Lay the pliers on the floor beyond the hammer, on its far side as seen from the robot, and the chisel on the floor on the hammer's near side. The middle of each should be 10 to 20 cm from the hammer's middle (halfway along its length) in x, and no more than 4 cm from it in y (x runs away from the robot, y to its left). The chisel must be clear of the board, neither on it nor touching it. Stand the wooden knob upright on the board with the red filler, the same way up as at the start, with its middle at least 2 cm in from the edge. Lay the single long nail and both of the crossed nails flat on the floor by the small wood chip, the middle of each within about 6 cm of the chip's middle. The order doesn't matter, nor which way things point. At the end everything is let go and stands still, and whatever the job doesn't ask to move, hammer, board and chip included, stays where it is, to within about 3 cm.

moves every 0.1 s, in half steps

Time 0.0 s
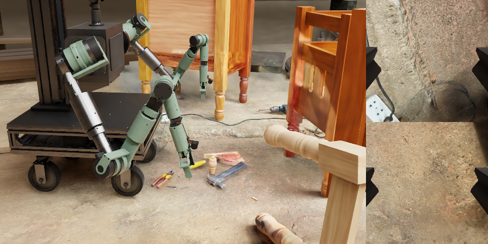C520 R509666566527596498489501401077e447648554 L528665794500600500490500400077e487641814

L504498496e502498500
L513492489502500496500e508494497
L530484474501502490500e518488495
L545476457501504484500e526482492
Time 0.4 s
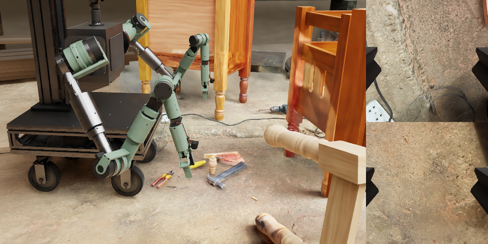C520 R509666566527596498490501401077e447648554 L533663789505600501489502401077e490639814

L556466440499506480500e533474490
L563458423498506476500e541466487
L568450409498508472500e547460485
L565444395498510470500e551452482
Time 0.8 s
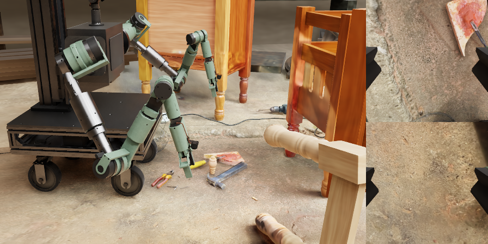C520 R509666566527596498490501401077e447648554 L546653770525597498483503401077e499631811

L558438382496512470500e555444480
L549438372494514470500e555440478
L539440365492516470500e553434478
L524446360492518472500e552428476
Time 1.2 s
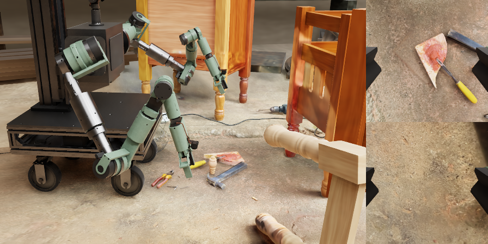C520 R509666566527596498490501401077e447648554 L556641741545588488472502404077e510618806

L509454365492518476500e550424474
L495466370492518478500e546420475
L483480377493518482500e542418473
L474496392495518486500e538416473
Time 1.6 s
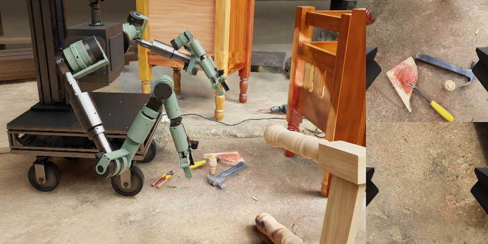C520 R509666566527596498490501401077e447648554 L552636712554580476459500409077e520601801

L470512410497516490500e532416476
L469526428500514494500e526416476
L470536448500512498500e523418480
L472548468502508502500e517420483
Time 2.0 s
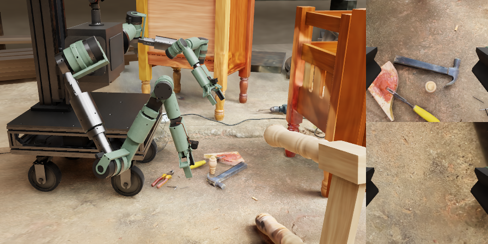C520 R509666566527596498490501401077e447648554 L544644697553579469450500413077e525583796

L477552490504504504500e513422483
L484554505504502506500e509426485
L491554519504498506500e507432487
L496550528506496506500e503438488
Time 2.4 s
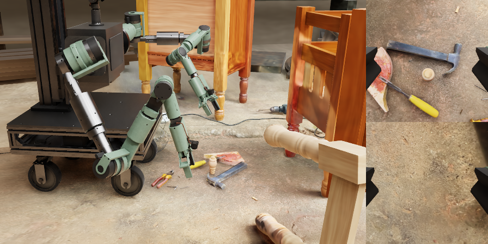C520 R509666566527596498490501401077e447648554 L539658700548583472450500413077e527568793

L501546536507494508500e501442490
L505540540505492508500e500450494
L509532539504492506500e500456494
L510524535504492504500e498464494
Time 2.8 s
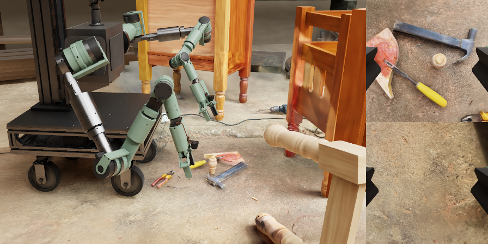C520 R509666566527596498489501401077e447648554 L538667709543587478455500411077e528558791

L510516529502492504500e498472496
L510510521502494502500e498480498
L509502511e500488498
L508496501e500496500
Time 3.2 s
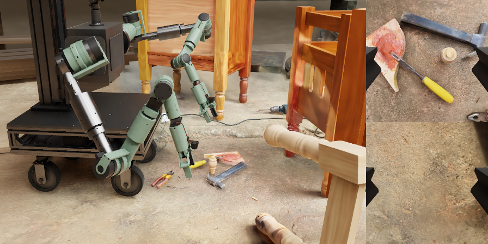C520 R509666566527596498489501401077e447648554 L539670713542589481459500409077e527554790

L508494497
L506494496
L506496496
L508496495
L508494495
L504496498
hold
L501510492502488506500
L501522488505476512500
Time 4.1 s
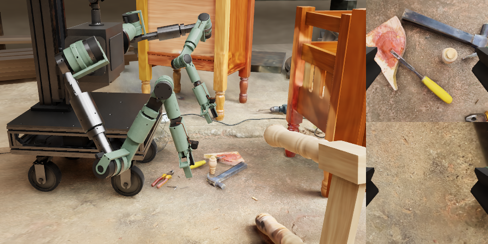C520 R509666566527596498489501401077e447648554 L539672713540590485464501407077e527554787

L498536478505460520500
L498546470506450528500
L496548466504448530495
L496552466500444530495
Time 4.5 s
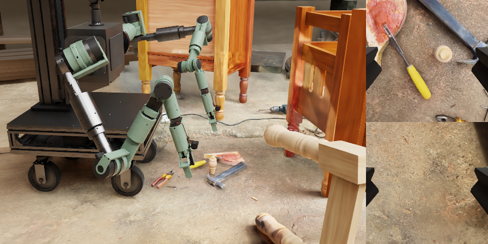C520 R509666566527596498489501401077e447648554 L540680706525597500502500400074e525557772

L494552466496444530495
L494554466494444530500
L496552468492444529500
L496550470490446527500
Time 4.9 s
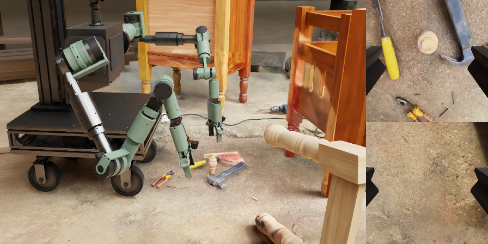C520 R509666566527596498489501401077e447648554 L540691699503600500543499410071e524569765

L494540476491460521500
L497528484493472515500
L497514492494486506500
L498504498
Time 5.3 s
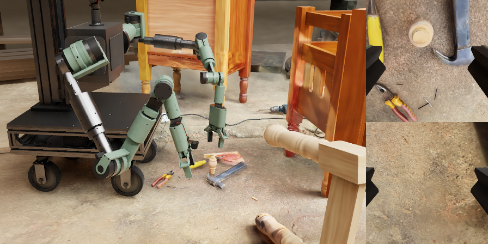C520 R509666566527596498489501401077e447648554 L539696696494600496558500419071e523576765

hold
hold
hold
L498522502504500498500
L496546506506500496500
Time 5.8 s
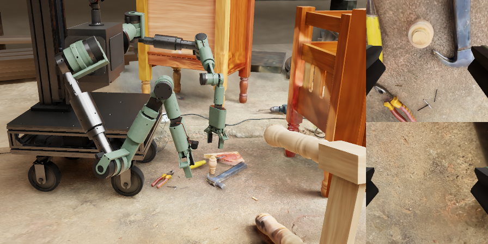C520 R509666566527596498489501401077e447648554 L539699696495600497559500419071e522578763

L494566506506500494500
L495578508505500492500
L494578506504502496500
L496576502
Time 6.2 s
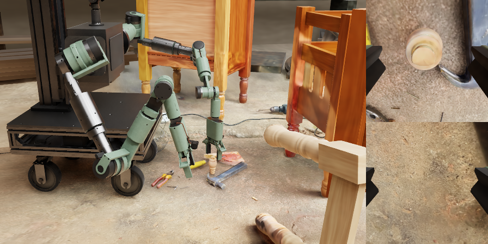C520 R509666566527596498489501401077e447648554 L538715698499600500558501419071e519587759

L498556500
L496538500
L498518500500500500460
L498504500500500500460
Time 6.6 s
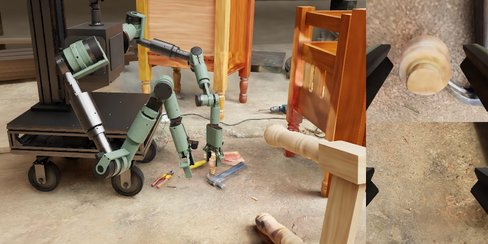C520 R509666566527596498489501401077e447648554 L538722698499600501558501419051e517593757

L500500500500500500460
L500500500500500500460
L500500500500500500460
L500500500500500500460
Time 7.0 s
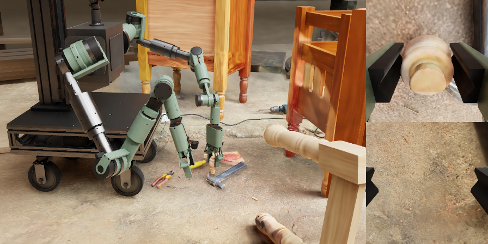C520 R509666566527596498489501401077e447648554 L538722698499600501558501419041e517593757

hold
L500476500
L500454500
L504446500
L502448500
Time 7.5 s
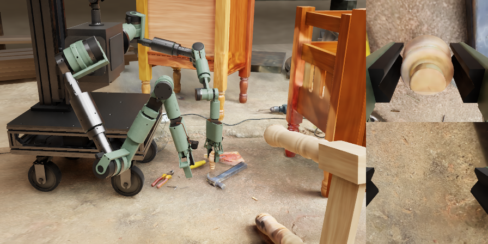C520 R509666566527596498489501401077e447648554 L538714698499600500558501419041e519587759

L502472500
L504492500
hold
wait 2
L513500517500512500490
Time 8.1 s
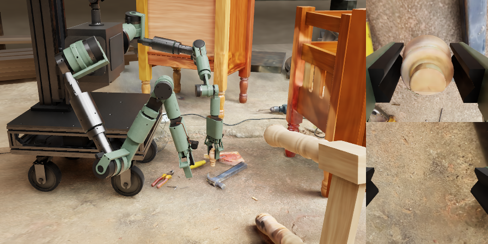C520 R509666566527596498489501401077e447648554 L538711698499600500556500417041e520585761

L526500534500526500490
L548498557500542500490
L561496574500554500490
L568494579500556500490
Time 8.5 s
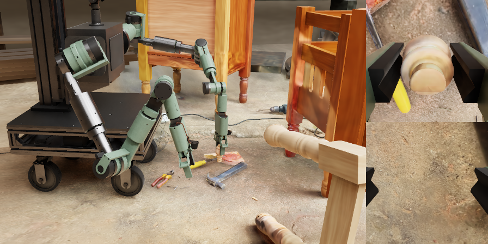C520 R509666566527596498489501401077e447648554 L549710710500600500522500402041e523585770

L570496581500558500490
L570496581500558500490
L566496582500558500490
L557500570500548500490
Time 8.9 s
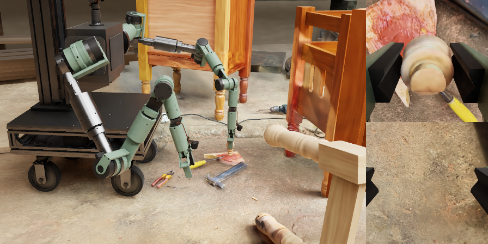C520 R509666566527596498489501401077e447648554 L565709728500600500476500403041e525586781

L548502559500540500490
L526516534500522500490
L509532513500506500490
L502528506
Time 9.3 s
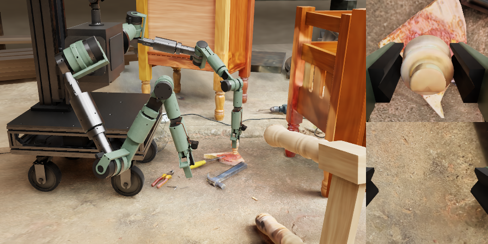C520 R509666566527596498489501401077e447648554 L570713735500600501462501408041e524590784

L498520500
L498510500500500500527
L500502500500500500527
L500500500500500500524
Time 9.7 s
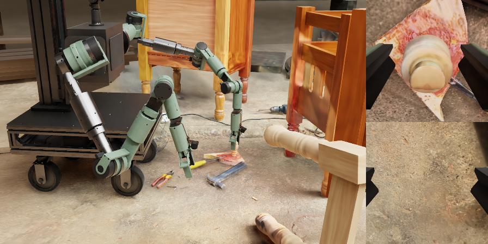C520 R509666566527596498489501401077e447648554 L569715735500600501462501408061e523591783

L500500500500500500509
hold
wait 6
L498472498
L496444498498502500500
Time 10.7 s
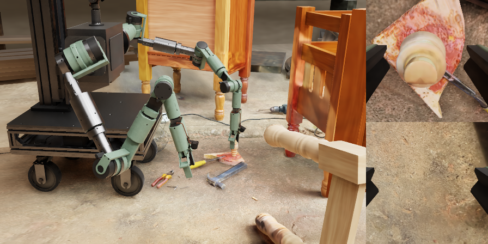C520 R509666566527596498489501401077e447648554 L568712734500600500461500408066e524589785

L460434479493526490500
L423434459491550483500
L408456452489560483500
L398484447485564483500
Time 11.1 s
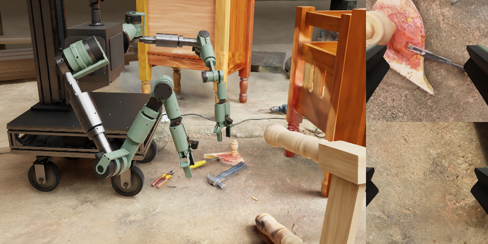C520 R509666566527596498489501401077e447648554 L551700725509599490430500428066e526578797

L394494445481564483496
L394498447481564485500
L392500445479564489495
L390500446477564492500
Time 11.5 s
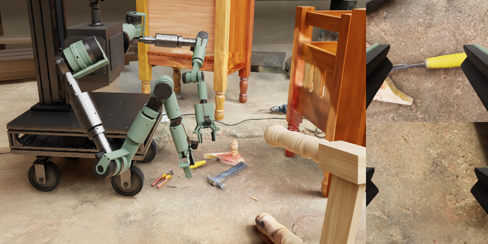C520 R509666566527596498489501401077e447648554 L528700713509595470405500470061e525580805

L390500448478564496500
L390500446478562498500
L390500446476562502500
L388502446476564504500
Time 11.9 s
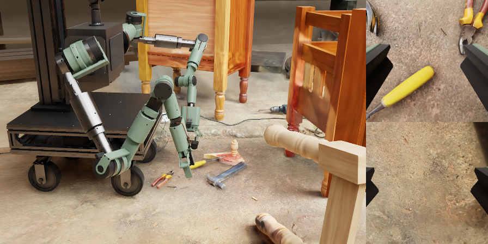C520 R509666566527596498489501401077e447648554 L503701702490588453402500520061e525583803

L400520453480554505500
L413536460484546507500
L448548478490526505495
L479554489496508502495
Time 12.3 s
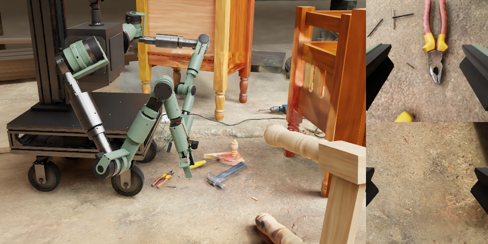C520 R509666566527596498489501401077e447648554 L489708694474582449411500545058e526582789

L492534499
L496508500
hold
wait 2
L487522491
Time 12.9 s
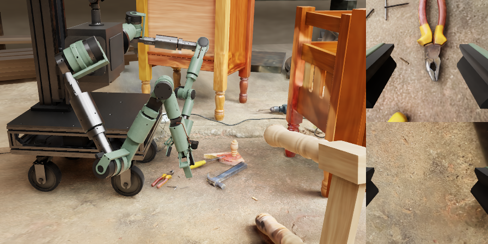C520 R509666566527596498489501401077e447648554 L488712694473582449411499546056e525587788

L475544484500498498500
L473566486
L477582490e474570478
L487562493e482544475
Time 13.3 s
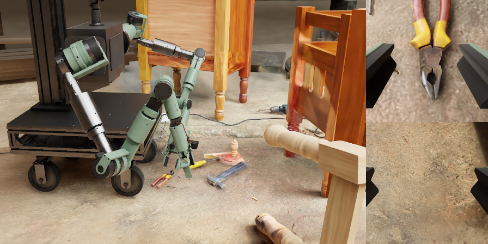C520 R509666566527596498489501401077e447648554 L484726691475582449411501545056e521600787

L494540498
L496528500
L498522500
L498512500502500500460
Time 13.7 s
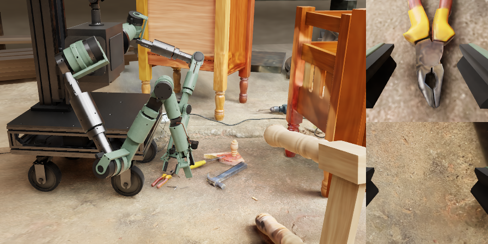C520 R509666566527596498489501401077e447648554 L484731691475582449411501545050e519604785

L500502500502500500460
L500500500500500500460
L500500500500500500475
L500500500500500500476
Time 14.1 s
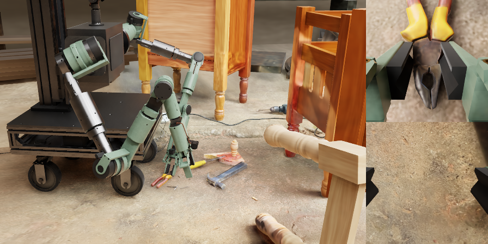C520 R509666566527596498489501401077e447648554 L483732691474582449411500545025e519604784

L500500500500500500476
L505494508502500500490
L511488513506500498490
L522490529
L533494542
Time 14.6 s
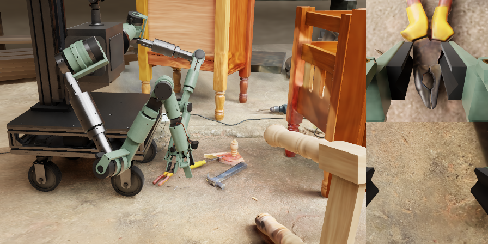C520 R509666566527596498489501401077e447648554 L486731696475584452411500546025e521600785

L535482542
L531470542
L524458526
L515456515
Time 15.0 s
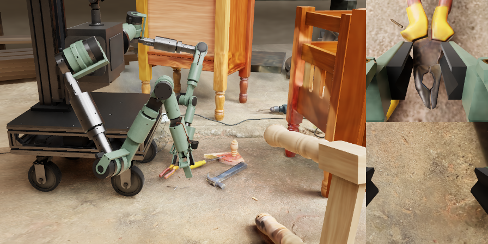C520 R509666566527596498489501401077e447648554 L492724704475584452411500546025e524591790

L508474505
L502492500
hold
hold
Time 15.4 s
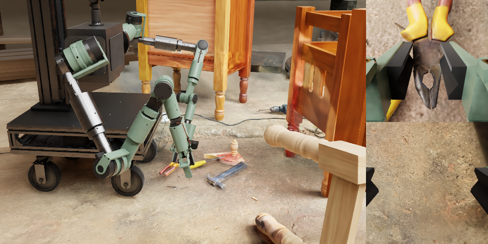C520 R509666566527596498489501401077e447648554 L492722704475584452411500546025e525589791

hold
L520486493500490500490
L537470487500482500490
L577476479500464500490
L612488468498448500490
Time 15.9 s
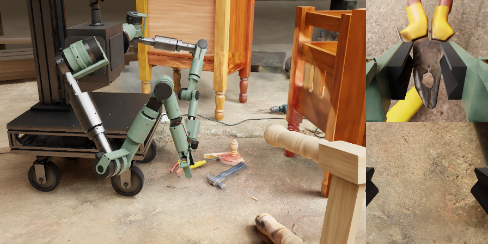C520 R509666566527596498489501401077e447648554 L505716699486584447403500526025e524591798

L624496467498442500490
L620502470498442500490
L620500466498442500490
L618502466498444500490e475558484
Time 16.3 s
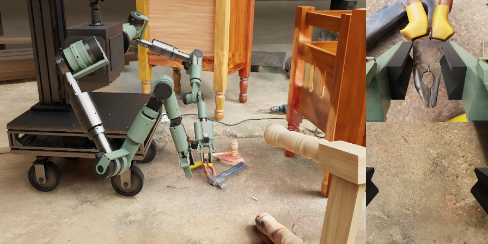C520 R509666566527596498489501401077e447648554 L533717693511584447402500480025e517606804

L618504466498444500490
L620500464498444498490
L618502466500444498490
L618500464500444498490
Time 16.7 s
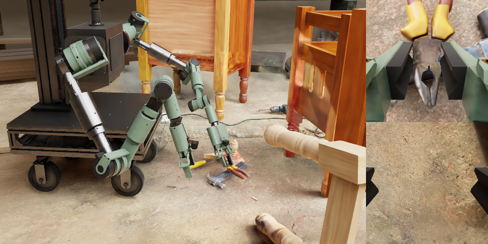C520 R509666566527596498489501401077e447648554 L560718686534583456421500439025e512615792

L612504462498446498490
L606508463498450500490e482504379
L564530473500470500490e479504401
L527548482500488498490
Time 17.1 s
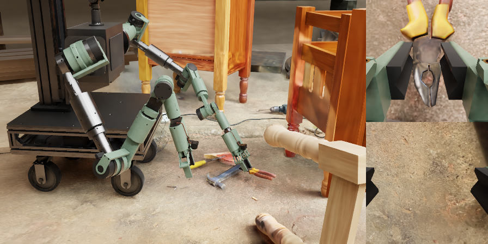C520 R509666566527596498489501401077e447648554 L580721679547582467442500418025e508618771

L510552493
L498550498
L498536500
L498524496
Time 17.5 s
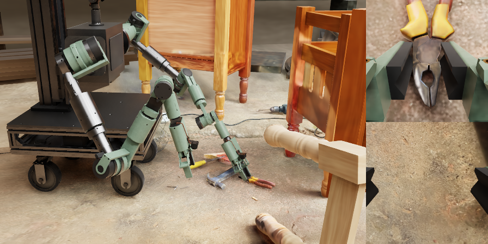C520 R509666566527596498489501401077e447648554 L579731680547582468443500418025e502623764

L498512498500500500519
L498502500500500500519
L500500500500500500517
L502500502500500500506
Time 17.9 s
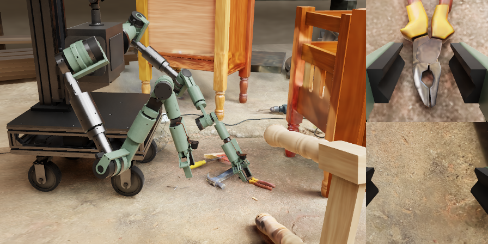C520 R509666566527596498489501401077e447648554 L579732679547582468443501418042e502623763

hold
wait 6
L498478500500498502500
L494454502
L465444522505480508500
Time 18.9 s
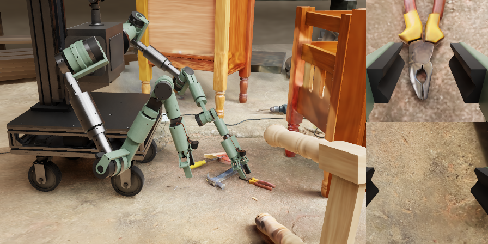C520 R509666566527596498489501401077e447648554 L577726680546583470447499415042e505621767

L439446550511462515500
L420460558512456521506
L412476564510448525506
L406486565508448526507
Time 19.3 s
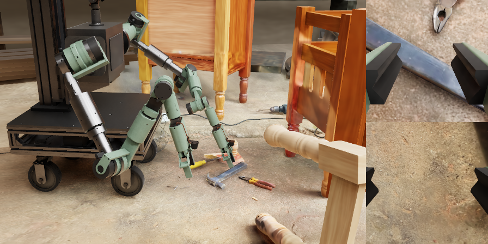C520 R509666566527596498489501401077e447648554 L560718693539592493481500402046e508618772

L404490563504448526500e507496516
L404490565500448528506e508498528
L406490567500448528505
L408492565496448526506
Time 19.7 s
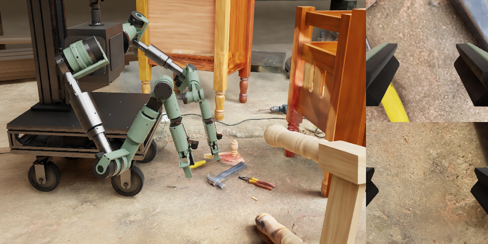C520 R509666566527596498489501401077e447648554 L539715706519598504522499402051e509619778

L408494561494452525500
L431496549495464518500
L452496533495476512500
L477500518496488506500
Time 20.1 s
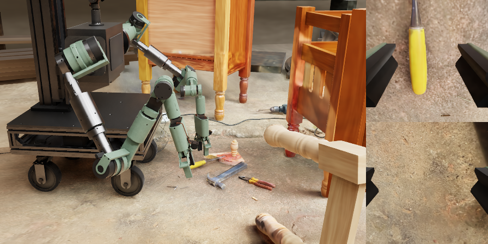C520 R509666566527596498489501401077e447648554 L525714715506600503545500411053e507624788

L494502504
Le506492500
Le506492498
hold
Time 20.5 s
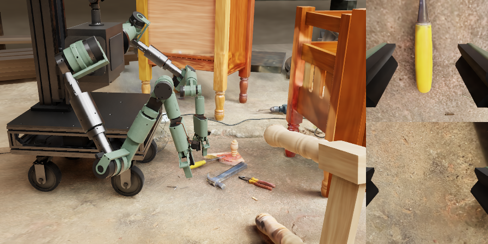C520 R509666566527596498489501401077e447648554 L524715716505600503546501411053e507624789

hold
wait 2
L498524504500498500496
L497548508
L496564506500498500494
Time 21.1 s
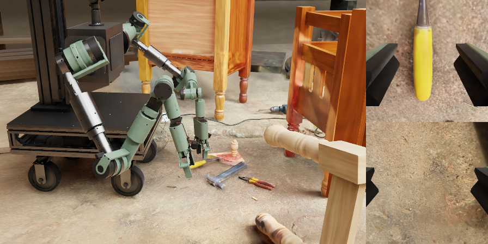C520 R509666566527596498489501401077e447648554 L525721717505600503547500412050e505625789

L496574506
L496556502
L496536500
L498516500500500502460
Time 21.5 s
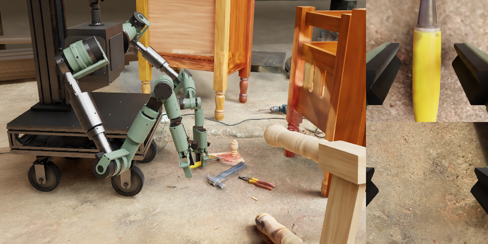C520 R509666566527596498489501401077e447648554 L524732718505600503547500412041e502629788

L498504498500500502460
L502500500500500500465
L500500500500500500477
L500500500500500500477
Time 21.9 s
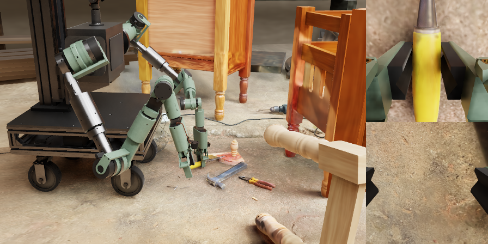C520 R509666566527596498489501401077e447648554 L524732718505600503547501412024e502629788

L500500500500500500477
L500482500
L500464500
L500460498
L502460500
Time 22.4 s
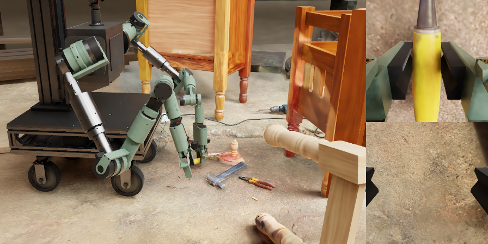C520 R509666566527596498489501401077e447648554 L523726717504600503547501412024e504628789

L502478500
L502496502
hold
hold
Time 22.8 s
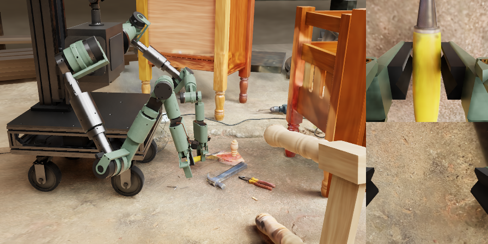C520 R509666566527596498489501401077e447648554 L524724717504600503547500412024e504627789

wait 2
L486502475498508504490
L475506452495516508490
L467510432493522513490
L460514423495524514490
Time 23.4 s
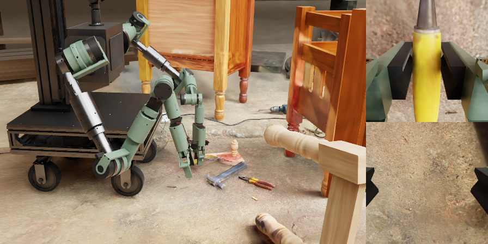C520 R509666566527596498489501401077e447648554 L518725707497600500535501406024e504627782

L474526450497514508490
L491538481498504504490
L498534496
L500524500
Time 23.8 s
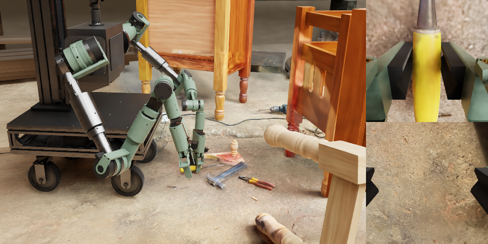C520 R509666566527596498489501401077e447648554 L517732702495600499531501405024e502627775

L498512498500500500519
L498502500500500500519
L500500500500500500517
L500500500500500500506
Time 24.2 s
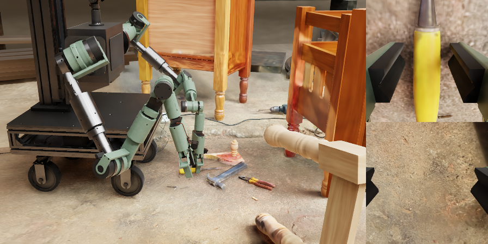C520 R509666566527596498489501401077e447648554 L517732702494600499531501405040e502628775

hold
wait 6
L500478500
L500454500
L505428516500506494505
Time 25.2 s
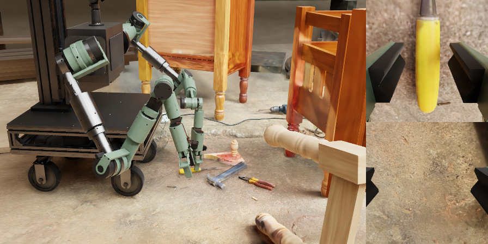C520 R509666566527596498489501401077e447648554 L515726702494600498530500405041e503626777

L516406529503510488505
L523404546505514482510
L528406556504518476508
L531410564506520474512
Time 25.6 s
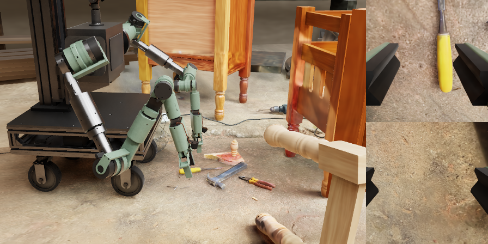C520 R509666566527596498489501401077e447648554 L520706712509600501519500402050e510619788

L533414570506520472509e532452560
L533418570504520472513e529452564
L531420566502520472509
L524440550501514480509
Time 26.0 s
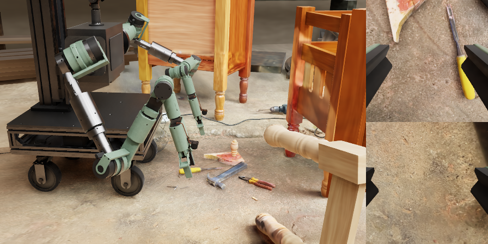C520 R509666566527596498489501401077e447648554 L526689726529596501504500400063e515611801

L516460535501510486505
L509480519501506492500
L502496504
hold
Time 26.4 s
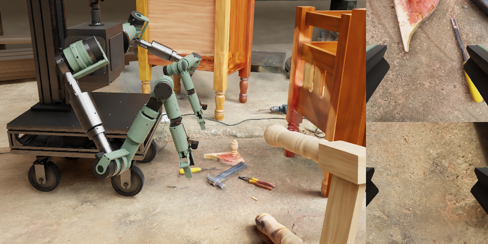C520 R509666566527596498489501401077e447648554 L527685730534594501500501400066e516609805

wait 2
R502502506e502500502
R508504524502498500500e506500506
R515510547504496500500e511500511
R523514571506496502500e517500519
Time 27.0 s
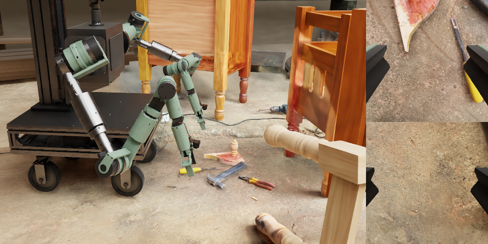C520 R512667573527596500490502400077e449648556 L527685730534594501500501400066e516609805

R525518593508494501500e522500525
R524522611510492501500e522500527
R519528627510492505500e528498530
R510530640511492507500e532496534
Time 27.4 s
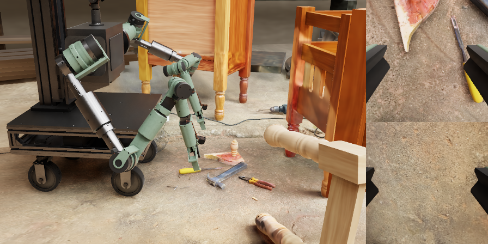C520 R516673598524597508494510401077e454648562 L527685730534594501500501400066e516609805

R500534646511492507500e533496536
R488538649509492507500e533494536
R474542648507494510500e535492538
R464548639505496512500e537488538
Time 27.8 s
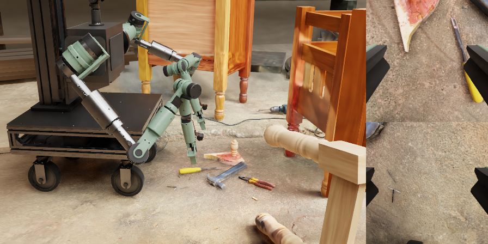C520 R512682630516597515496516401077e462647569 L527685730534594501500501400066e516609805

R455552627501498514500e539486535
R448556614499500514500e539484535
R445558596497502512500e536482532
R441562576493504511500e534482530
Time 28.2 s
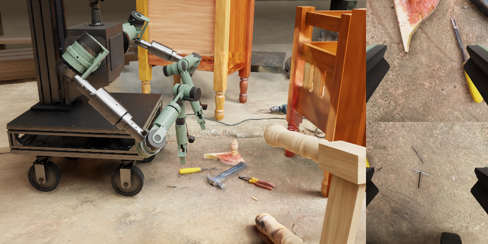C520 R501695653506599514492514401077e469643576 L527685730534594501500501400066e516609804

R446562556491506511500e532480530
R451560540491508509500e530480526
R460556525488510505500e528480522
R467550514488510505500e526482522
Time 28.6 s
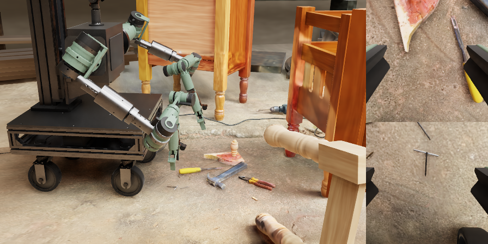C520 R491708661501600506484506402077e476639582 L527685730534594501500501400066e516609804

R476544506490508503500e521484517
R484536499492506501500e517486511
R490526499494506500500e513490509
R494514500e508494505
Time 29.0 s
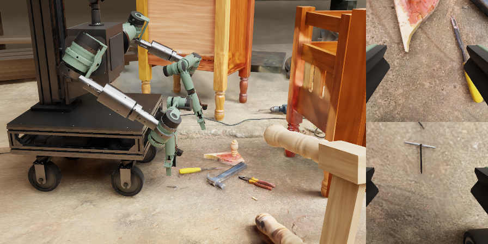C520 R487715661500600500479500402077e479637584 L527685730534594501500501400066e516609804

R498504498e502498502
hold
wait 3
R498510502500500500490
R496518504498500502490
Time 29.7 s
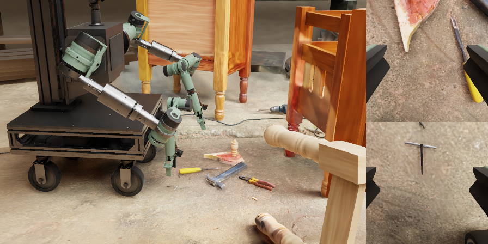C520 R487716661500600500478500402071e478637585 L527685730534594501500501400066e516609804

R498524504498498502478e465530512
R496530504500498500486e455538511
R492534505500502500479
R494534504500500500488
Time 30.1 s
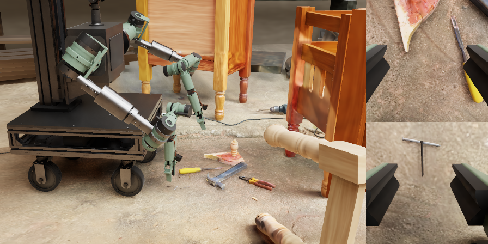C520 R486722662500600500479500402043e472642587 L527685730534594501500501400066e516609804

R494534504500498500480
R494536504500498500489e467524510
R496532504500500500492e463526511
R496530502
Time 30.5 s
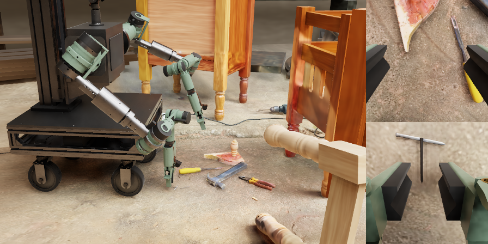C520 R485730663499600499480499402025e467646588 L527685730534594501500501400066e516609804

R498522500
R498518500
R500510500e482510503
Re486508503
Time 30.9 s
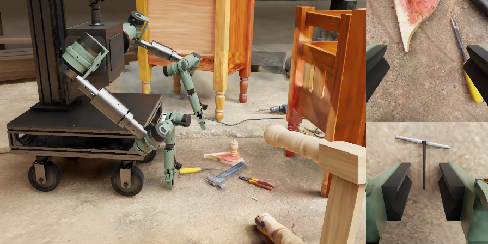C520 R486733663500600499480499402025e465647589 L527685730534594501500501400066e516609804

hold
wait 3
R500502500
R500504500
R500506500
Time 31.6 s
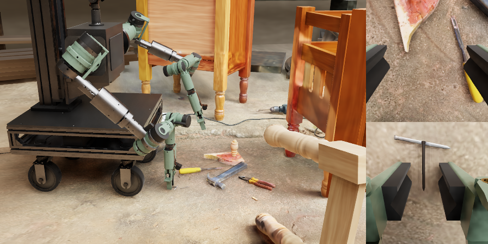C520 R486733663500600499479499402025e464648589 L527685730534594501500501400066e516609804

R500506500e484510503
R500506500e482510505
R498506500
hold
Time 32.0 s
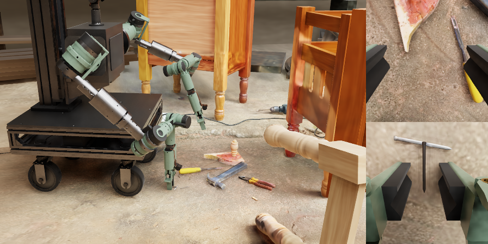C520 R486734663500600499479499402025e462649590 L527685730534594501500501400066e516609804

hold
R500502500
R500502500500498500494
R500502502500498500494
R500502500500500500494
R500502500500500500488
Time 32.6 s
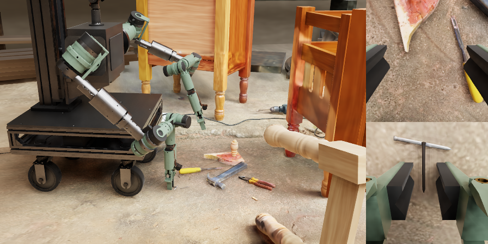C520 R486734663500600499480499402019e462649590 L527685730534594501500501400066e516609804

R498500500500500500494
R498498498500500500491
R500496498500500500494
R500500500500500500495
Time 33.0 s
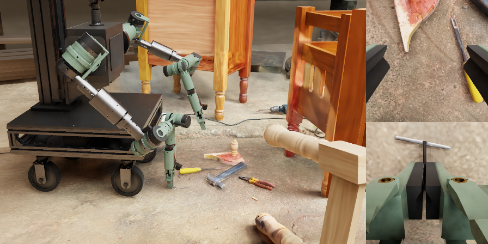C520 R486733663500600499480499402002e462649590 L527685730534594501500501400066e516609804

R500500500500500500496
hold
hold
R500502500500500500504
hold
R500502500
R500504500
R500500500
R500500500
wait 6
R512482495500498498500
R523462490
R562464474499494492500
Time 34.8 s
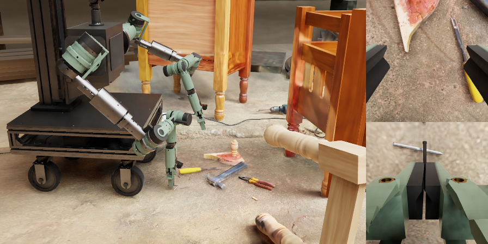C520 R489730661501600499482499402002e465647588 L527685730534594501500501400066e516609804

R597470459499490486500
R609478452497490484500
R613486452497490484500
R613488452499490486500
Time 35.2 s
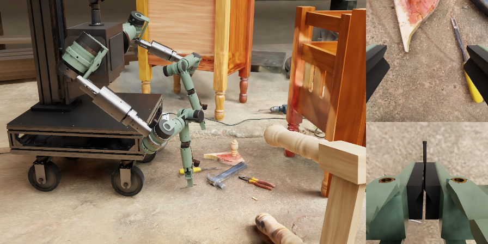C520 R513725651513599499490500400002e473642581 L527685730534594501500501400066e516609804

R613486452499490486500
R613486452499490484500
R613486454499490484500
R613488452499490484500
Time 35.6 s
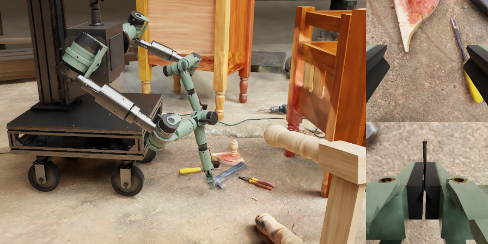C520 R537722641524597499499500400002e479636574 L527685730534594501500501400066e516609804

R611488452501490484500
R611488452501490486500e511486481
R611486452501490486500e509486487
R607486454501492486500
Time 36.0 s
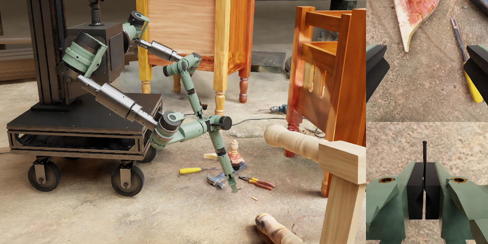C520 R561720631535594502508499400002e482632570 L527685730534594501500501400066e516609804

R607486456501492486500
R582490468501492488500
R556492476501496492500
R527496488
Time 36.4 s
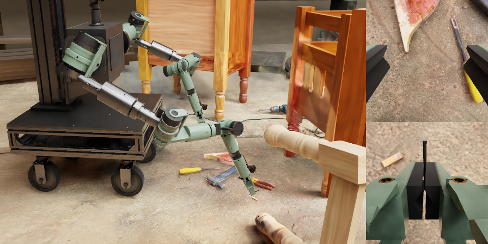C520 R577719624541591504512499401002e484629569 L527685730534594501500501400066e516609804

R506500498e494506502
Re494508502
hold
hold
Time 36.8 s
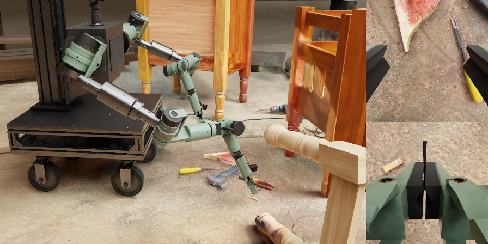C520 R578718624542591505512500401002e484629570 L527685730534594501500501400066e516609804

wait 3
R499518508500498504500
R497538516499498510500
R497548520499500510500
R500550522501500510500
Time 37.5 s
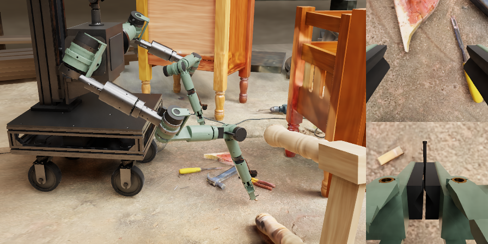C520 R577727626536593504513500401002e486629577 L527685730534594501500501400066e516609804

R499538514500500506500
R498522506
R500508504500500500514
R500502500500500500512e495506508
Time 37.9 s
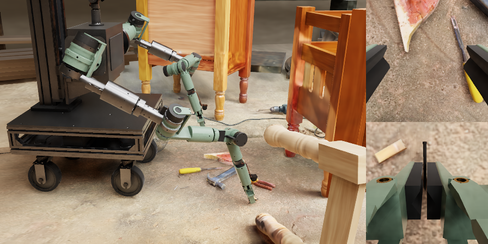C520 R577731628534594504512500401007e486629583 L527685730534594501500501400066e516609804

R500500500500500500509e494506506
hold
hold
hold
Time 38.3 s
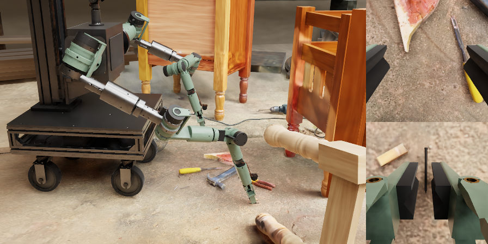C520 R578730628535594504513500401012e485630583 L527685730534594501500501400066e516609804

hold
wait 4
R486482507500494502500
R473462514498488504500
R434466529499476508507
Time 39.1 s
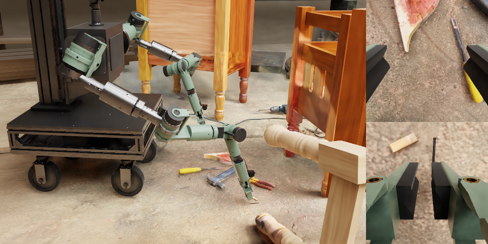C520 R572726631532595506520500402013e485630579 L527685730534594501500501400066e516609804

R401476543497464510507
R387488548495458512511
R385494548495458514508
R385496548495460512510
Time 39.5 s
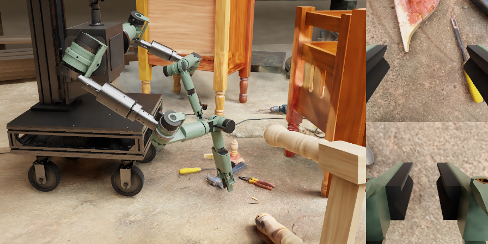C520 R548722642520597511549500413023e481633574 L527685730534594501500501400066e516609804

R385494550493458511507e480520507
R385494550491458511509e485518519
R383496552491458511507
R386494554491458511510
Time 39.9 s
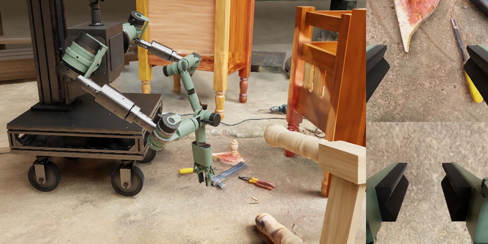C520 R522722652508599509574500433032e479636577 L527685730534594501500501400066e516609804

R385494552491458509507
R387494552488458507510
R389494550488458507507
R417494540492468505507e476522552
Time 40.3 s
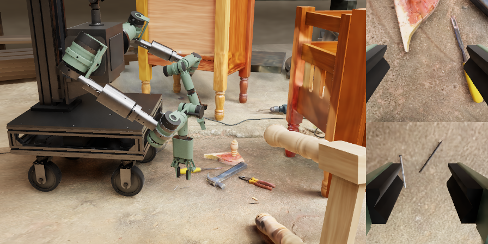C520 R499721663501600502591500459041e478638586 L527685730534594501500501400066e516609804

R442496528494478502500e471524542
R467498514496490502500
R492498503
hold
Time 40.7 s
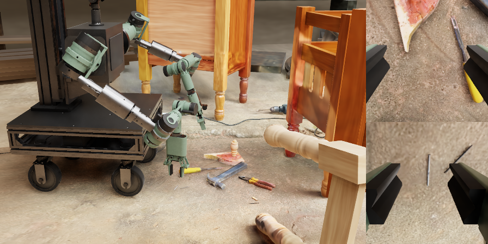C520 R493720666499600500594501466043e474641591 L527685730534594501500501400066e516609804

hold
R502512500500502500494
R504524498500502500494
R504536496500502500488
R504542494500504500488e472522500
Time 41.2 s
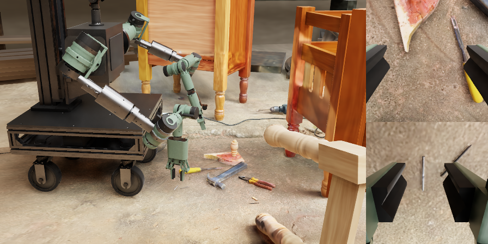C520 R494726665500600500594500465031e473642591 L527685730534594501500501400066e516609804

R502538496500502500488e470522504
R498532500500502500493
R498524500
R500518500
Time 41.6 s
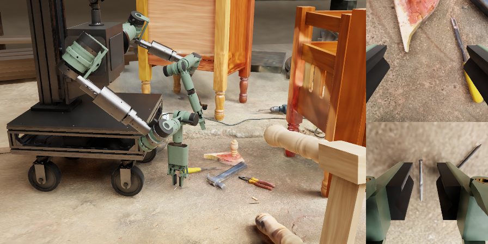C520 R494732665500600500593500463022e469645592 L527685730534594501500501400066e516609804

R500510500
hold
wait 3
R500502500
R500504500
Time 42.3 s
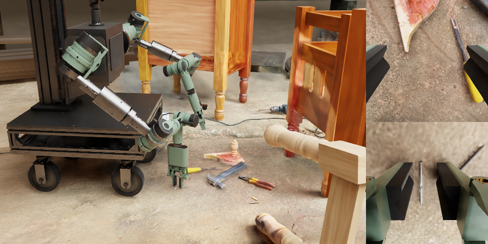C520 R494733665500600500593500463022e468645592 L527685730534594501500501400066e516609804

R500506500
R500506502
R500504500e486508503
R500502500500500500494e486510503
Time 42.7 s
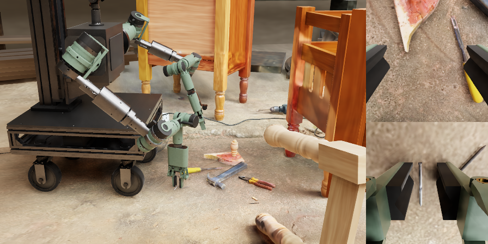C520 R495733665500600500593500463021e467646592 L527685730534594501500501400066e516609804

R500502500500500500494
R500502500502500500489
R498502500500500500491
R496486498500500502492
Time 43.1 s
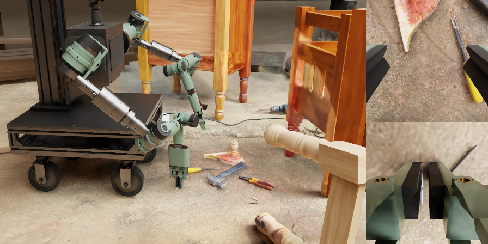C520 R495733664501600500593499463004e467646592 L527685730534594501500501400066e516609804

R496470500500500502495
R500464500
R502460500
R502464500
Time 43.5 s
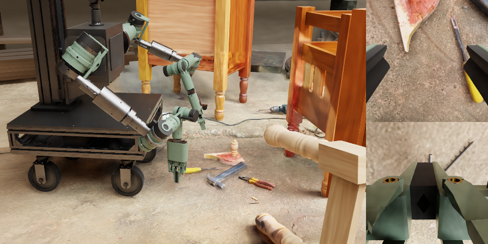C520 R494726664499600500593500464000e469645592 L527685730534594501500501400066e516609804

R500472498
R500486500
R502500500
hold
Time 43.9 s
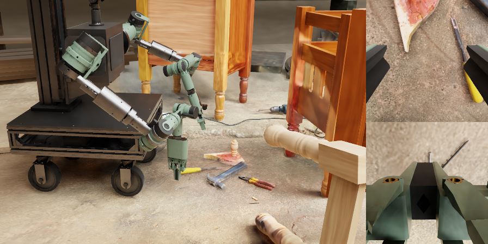C520 R494723664500600500593500464000e469644592 L527685730534594501500501400066e516609804

R500502500
R500500500
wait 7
R508504499500514500507
R516506501500528500507
R522506500500538500511
R524506500500546500510
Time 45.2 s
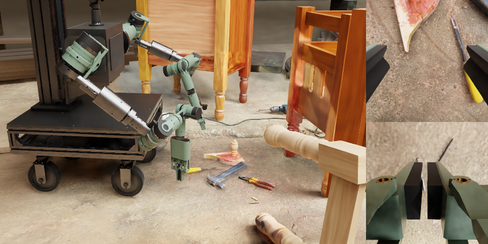C520 R498724664500600500582500442006e469644593 L527685730534594501500501400066e516609804

R526508500500548500514
R526508500500546500509
R526510500500546500513
R526514502500546500509
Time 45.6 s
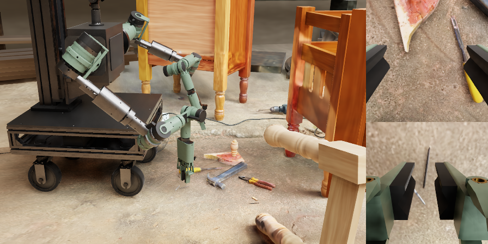C520 R504726664500600500555500417020e467645596 L527685730534594501500501400066e516609804

R514526501500528500507
R504534502500508500500e500500500
R500530500e504498498
R500520498
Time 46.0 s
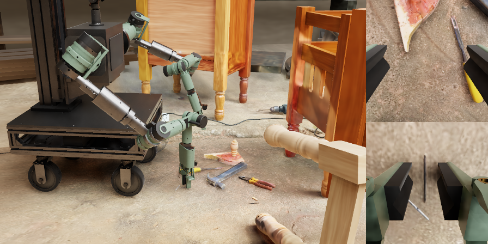C520 R505732664499600500548500412023e466645598 L527685730534594501500501400066e516609804

R502510500
hold
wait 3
R500502500
R500504500
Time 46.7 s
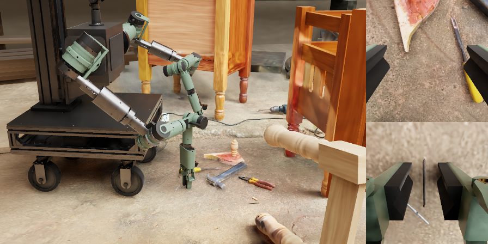C520 R505733664499600500547500412023e466645598 L527685730534594501500501400066e516609804

R500506500
R500506500
hold
R500502500500500500494
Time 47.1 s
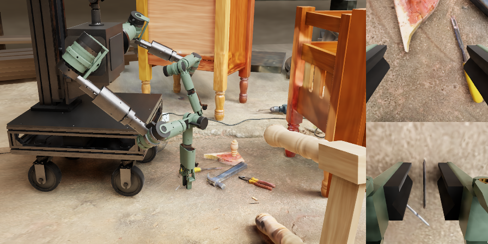C520 R505734664499600500547500412024e467645598 L527685730534594501500501400066e516609804

R500502500500500500494
R502502500500500498488
R500502500500500500489
R498502500500500500491
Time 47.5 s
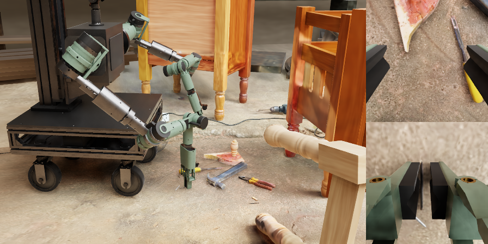C520 R506734664500600499547499412007e467645598 L527685730534594501500501400066e516609804

R496500500502500500494
R498484500500500500495e513492489
R498470500e519488491
R502462500
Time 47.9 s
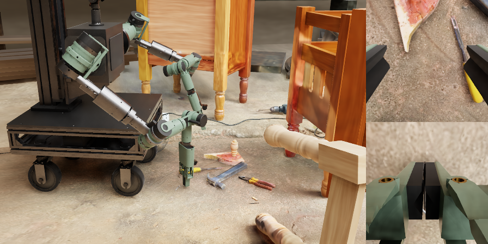C520 R504730664500600500548500412002e468644597 L527685730534594501500501400066e516609804

R502462500
R500468500500500500504
R502474500
R502486500
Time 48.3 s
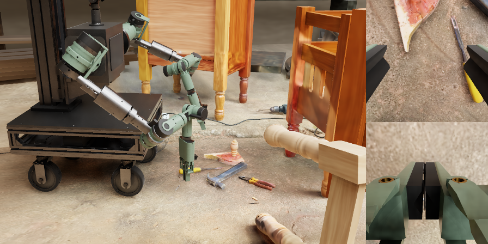C520 R505724664500600499548500412002e470643596 L527685730534594501500501400066e516609804

R500498500
R500504500
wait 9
R520490495502502496500
R539480491504506494500
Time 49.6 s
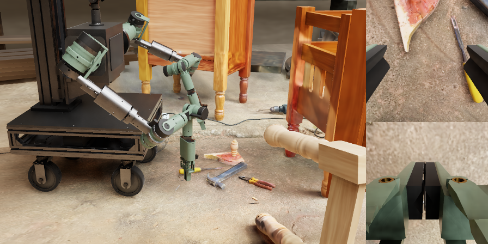C520 R507723663501600500547500412002e471643595 L527685730534594501500501400066e516609804

R577486483507510487500
R606492475509514481500
R618496470509516479500
R620498470509516479500
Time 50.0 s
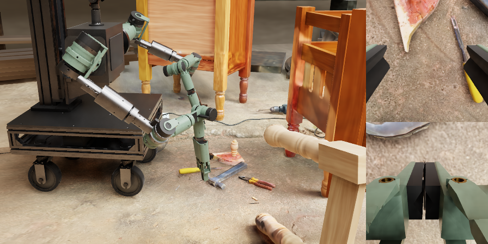C520 R530721659515599506537500407002e474640589 L527685730534594501500501400066e516609804

R620498470507516479500
R618498470507516479500
R618498470506516477500
R618500470506516477500
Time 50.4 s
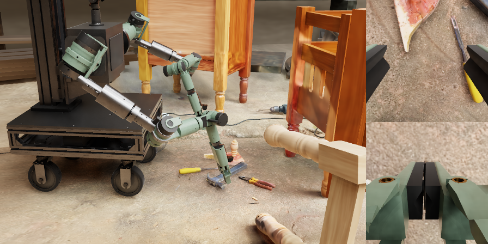C520 R556721652532594508526500403002e478637587 L527685730534594501500501400066e516609804

R618500470504516478500
R618498470504516478500
R608500474503514482500
R595504479503512484500
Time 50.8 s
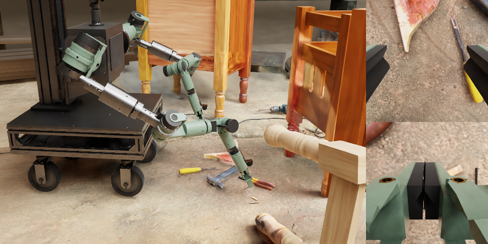C520 R580722645547588506514499401001e482634591 L527685730534594501500501400066e516609804

R549520491501506490500
R510536499
R500532504
R500522502
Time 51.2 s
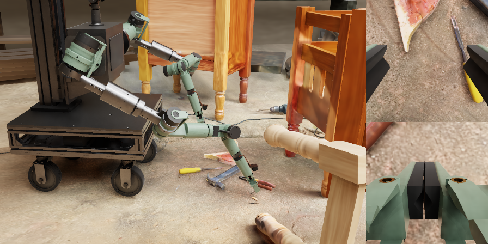C520 R585727644550587505512499401001e482632595 L527685730534594501500501400066e516609804

R500510502502500500514
R500502500500500500513
R500500500500500500510
hold
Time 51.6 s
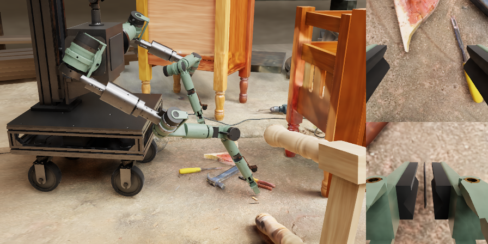C520 R585728645549587506512500401012e482633596 L527685730534594501500501400066e516609804

hold
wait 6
R490476501498496502500
R480452503498492502500
R437460510499478510506
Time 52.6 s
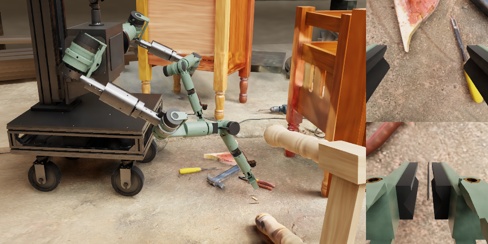C520 R581721647547588508518499402013e482633591 L527685730534594501500501400066e516609804

R395472517497466518506
R377490517493462521510
R375498521491460519508
R373502523491460519510
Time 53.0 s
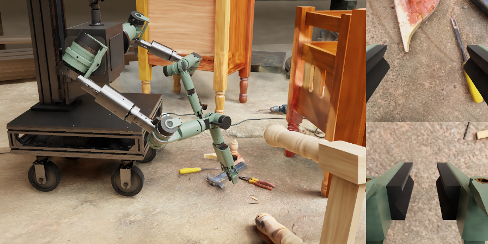C520 R555719652531594515547499412022e478637581 L527685730534594501500501400066e516609804

R373504523491460519507
R375504521489460517510
R375502521487460517507
R373502523485460515510
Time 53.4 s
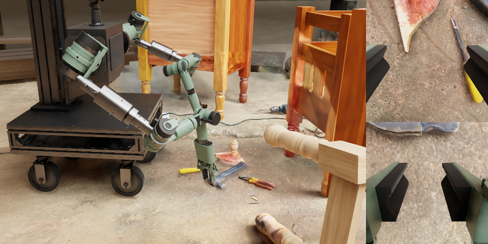C520 R527719656514598513571499430032e475639579 L527685730534594501500501400066e516609804

R373502525485458513507
R375502525483460513510
R379500522483462511507
R407500521486468507507
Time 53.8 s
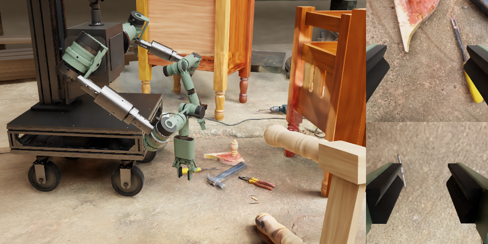C520 R500720661502600503589500454041e474641585 L527685730534594501500501400066e516609804

R435500513490478505505
R468500508496490502500
R492500503
hold
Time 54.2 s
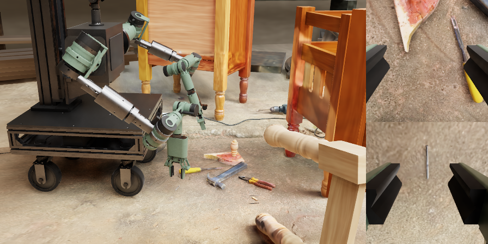C520 R494720662500600500592500461043e473641588 L527685730534594501500501400066e516609804

hold
R502514498500498500494
R502526496500494500494
R502536494500494500488
R500546494500494502488
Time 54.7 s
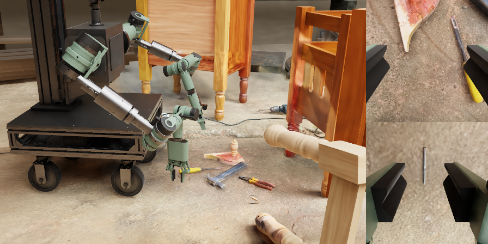C520 R495726662500600500594500465032e472642588 L527685730534594501500501400066e516609804

R500538496500496500491e476516506
R500528500e476518508
R496522500
R498516500
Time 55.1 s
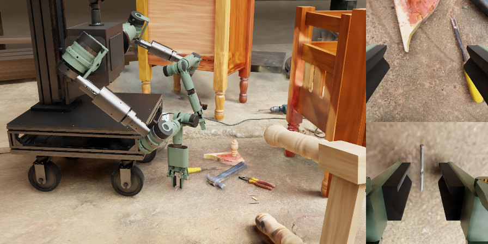C520 R495732661500600500594500466025e469645588 L527685730534594501500501400066e516609804

R500508500
hold
hold
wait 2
R500504500
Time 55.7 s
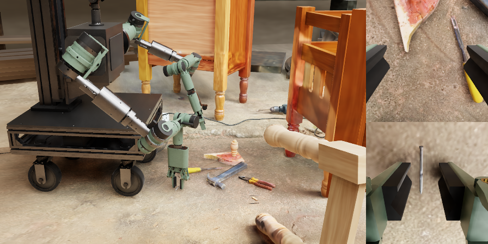C520 R495733661500600500594500465025e469645588 L527685730534594501500501400066e516609804

R500506500
R500504500
R500504500
R500506500e486508507
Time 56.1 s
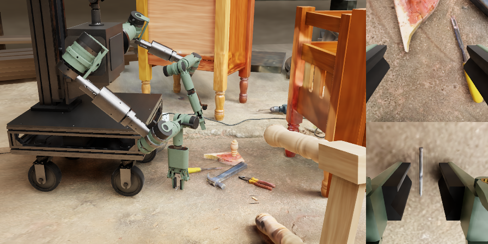C520 R495734661500600500594500466025e468645588 L527685730534594501500501400066e516609804

R500506500500500500494e484510507
R498504498500500502494
R500500500500500500488
R498500498500500502489
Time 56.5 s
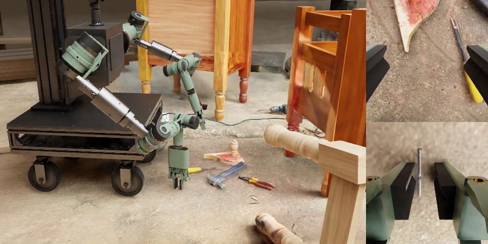C520 R495734661501600500594500466014e467646589 L527685730534594501500501400066e516609804

R498498498500500500490
R498498498500500500494
R500484498500500500495
R500470500
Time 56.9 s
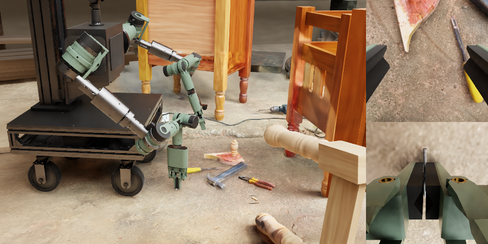C520 R494732661500600500594500466002e467646589 L527685730534594501500501400066e516609804

R502462500
R502460500
R502466500500500500504
R500474500
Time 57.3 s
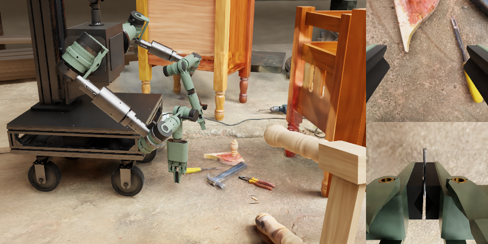C520 R494724661500600500594500466002e469645588 L527685730534594501500501400066e516609804

R500486498
R502498498
R500504500
R500504500
R500500500
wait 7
R523502490502510500500
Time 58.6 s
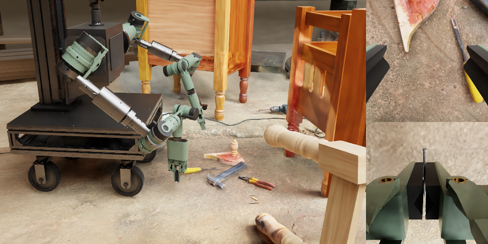C520 R495723661500600501594500465002e469644587 L527685730534594501500501400066e516609804

R547502483504518498500
R576502469506530496500
R600502461510542495500
R609502456510544495500
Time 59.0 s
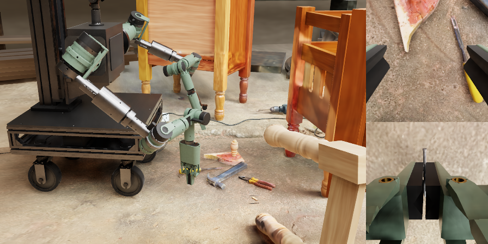C520 R512724654503600506582501443002e471643583 L527685730534594501500501400066e516609804

R609502456508544493500
R611502456507546491500
R611502458507544491500
R611502456505544492500e528476496
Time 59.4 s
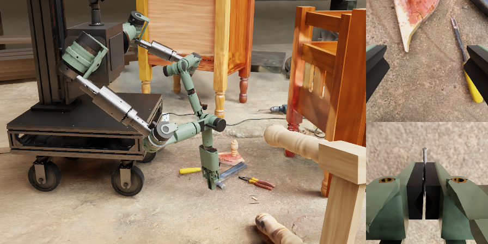C520 R537725645512599508557500418002e475640581 L527685730534594501500501400066e516609804

R611502456505544492500e530474502
R613500456505544490500
R611500458503546490500
R600502463501540490500
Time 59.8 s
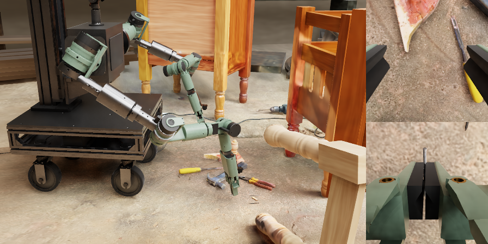C520 R561726634522598505526499403001e481634583 L527685730534594501500501400066e516609804

R586502468501534492500
R553516482502520496500
R524530494502508498500
R506528502
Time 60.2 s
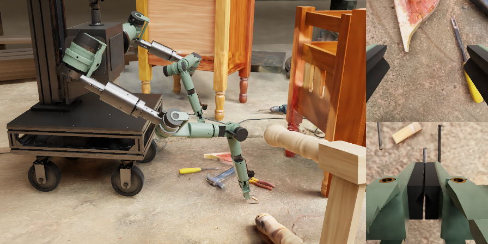C520 R571729631526597503512500401001e485631589 L527685730534594501500501400066e516609804

R500520502
R500510502500498500514
R500502502500498500513
R500500500500500500510
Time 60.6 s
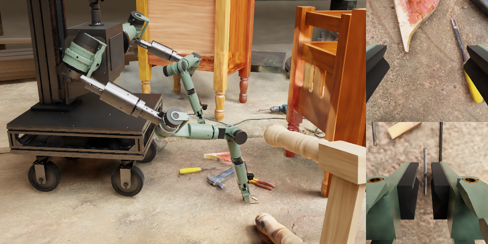C520 R571731631525597503513500401012e484631590 L527685730534594501500501400066e516609804

hold
hold
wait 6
R500478502
R500456500
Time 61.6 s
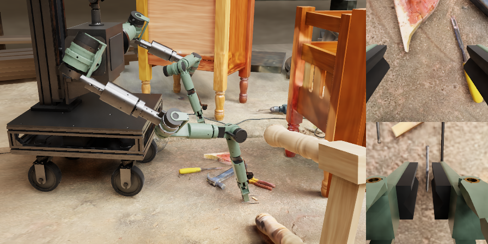C520 R570729631525597503513500401012e484631589 L527685730534594501500501400066e516609804

R498430500500500496513
R498410500500500494513
R496418502500500494528
R496434502500500494521
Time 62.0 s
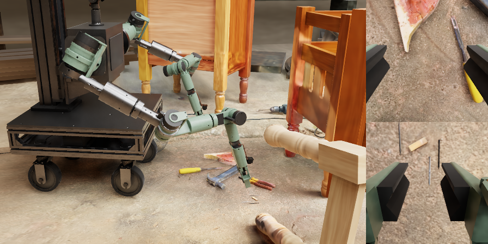C520 R570711633529596503513500401035e485630582 L527685730534594501500501400066e516609804

R494448504502500494530
R496456504501500492520
R496470500500500494520e488512497
R498480500500500496511e490510505
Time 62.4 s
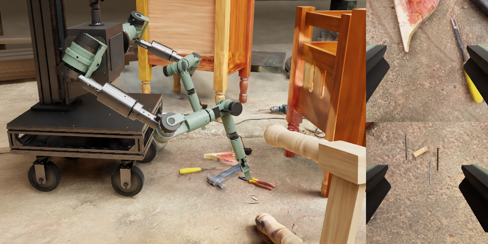C520 R570702633534594504512499401063e483631579 L527685730534594501500501400066e516609804

R498492500500500498507
hold
hold
hold
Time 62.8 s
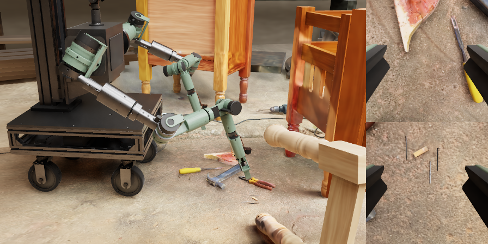C520 R570702633534594504513499401066e483632579 L527685730534594501500501400066e516609804

hold
hold
hold
hold
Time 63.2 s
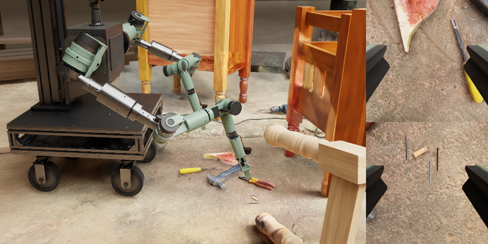C520 R570702633534594504513499401066e483632579 L527685730534594501500501400066e516609804

hold
hold
hold
hold
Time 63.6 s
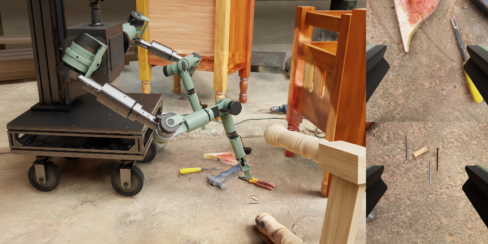C520 R570702633534594504513499401066e483632579 L527685730534594501500501400066e516609804

hold
hold
hold
hold
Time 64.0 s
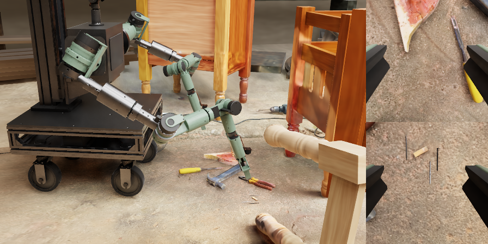C520 R570702633534594504513499401066e483632579 L527685730534594501500501400066e516609804

done
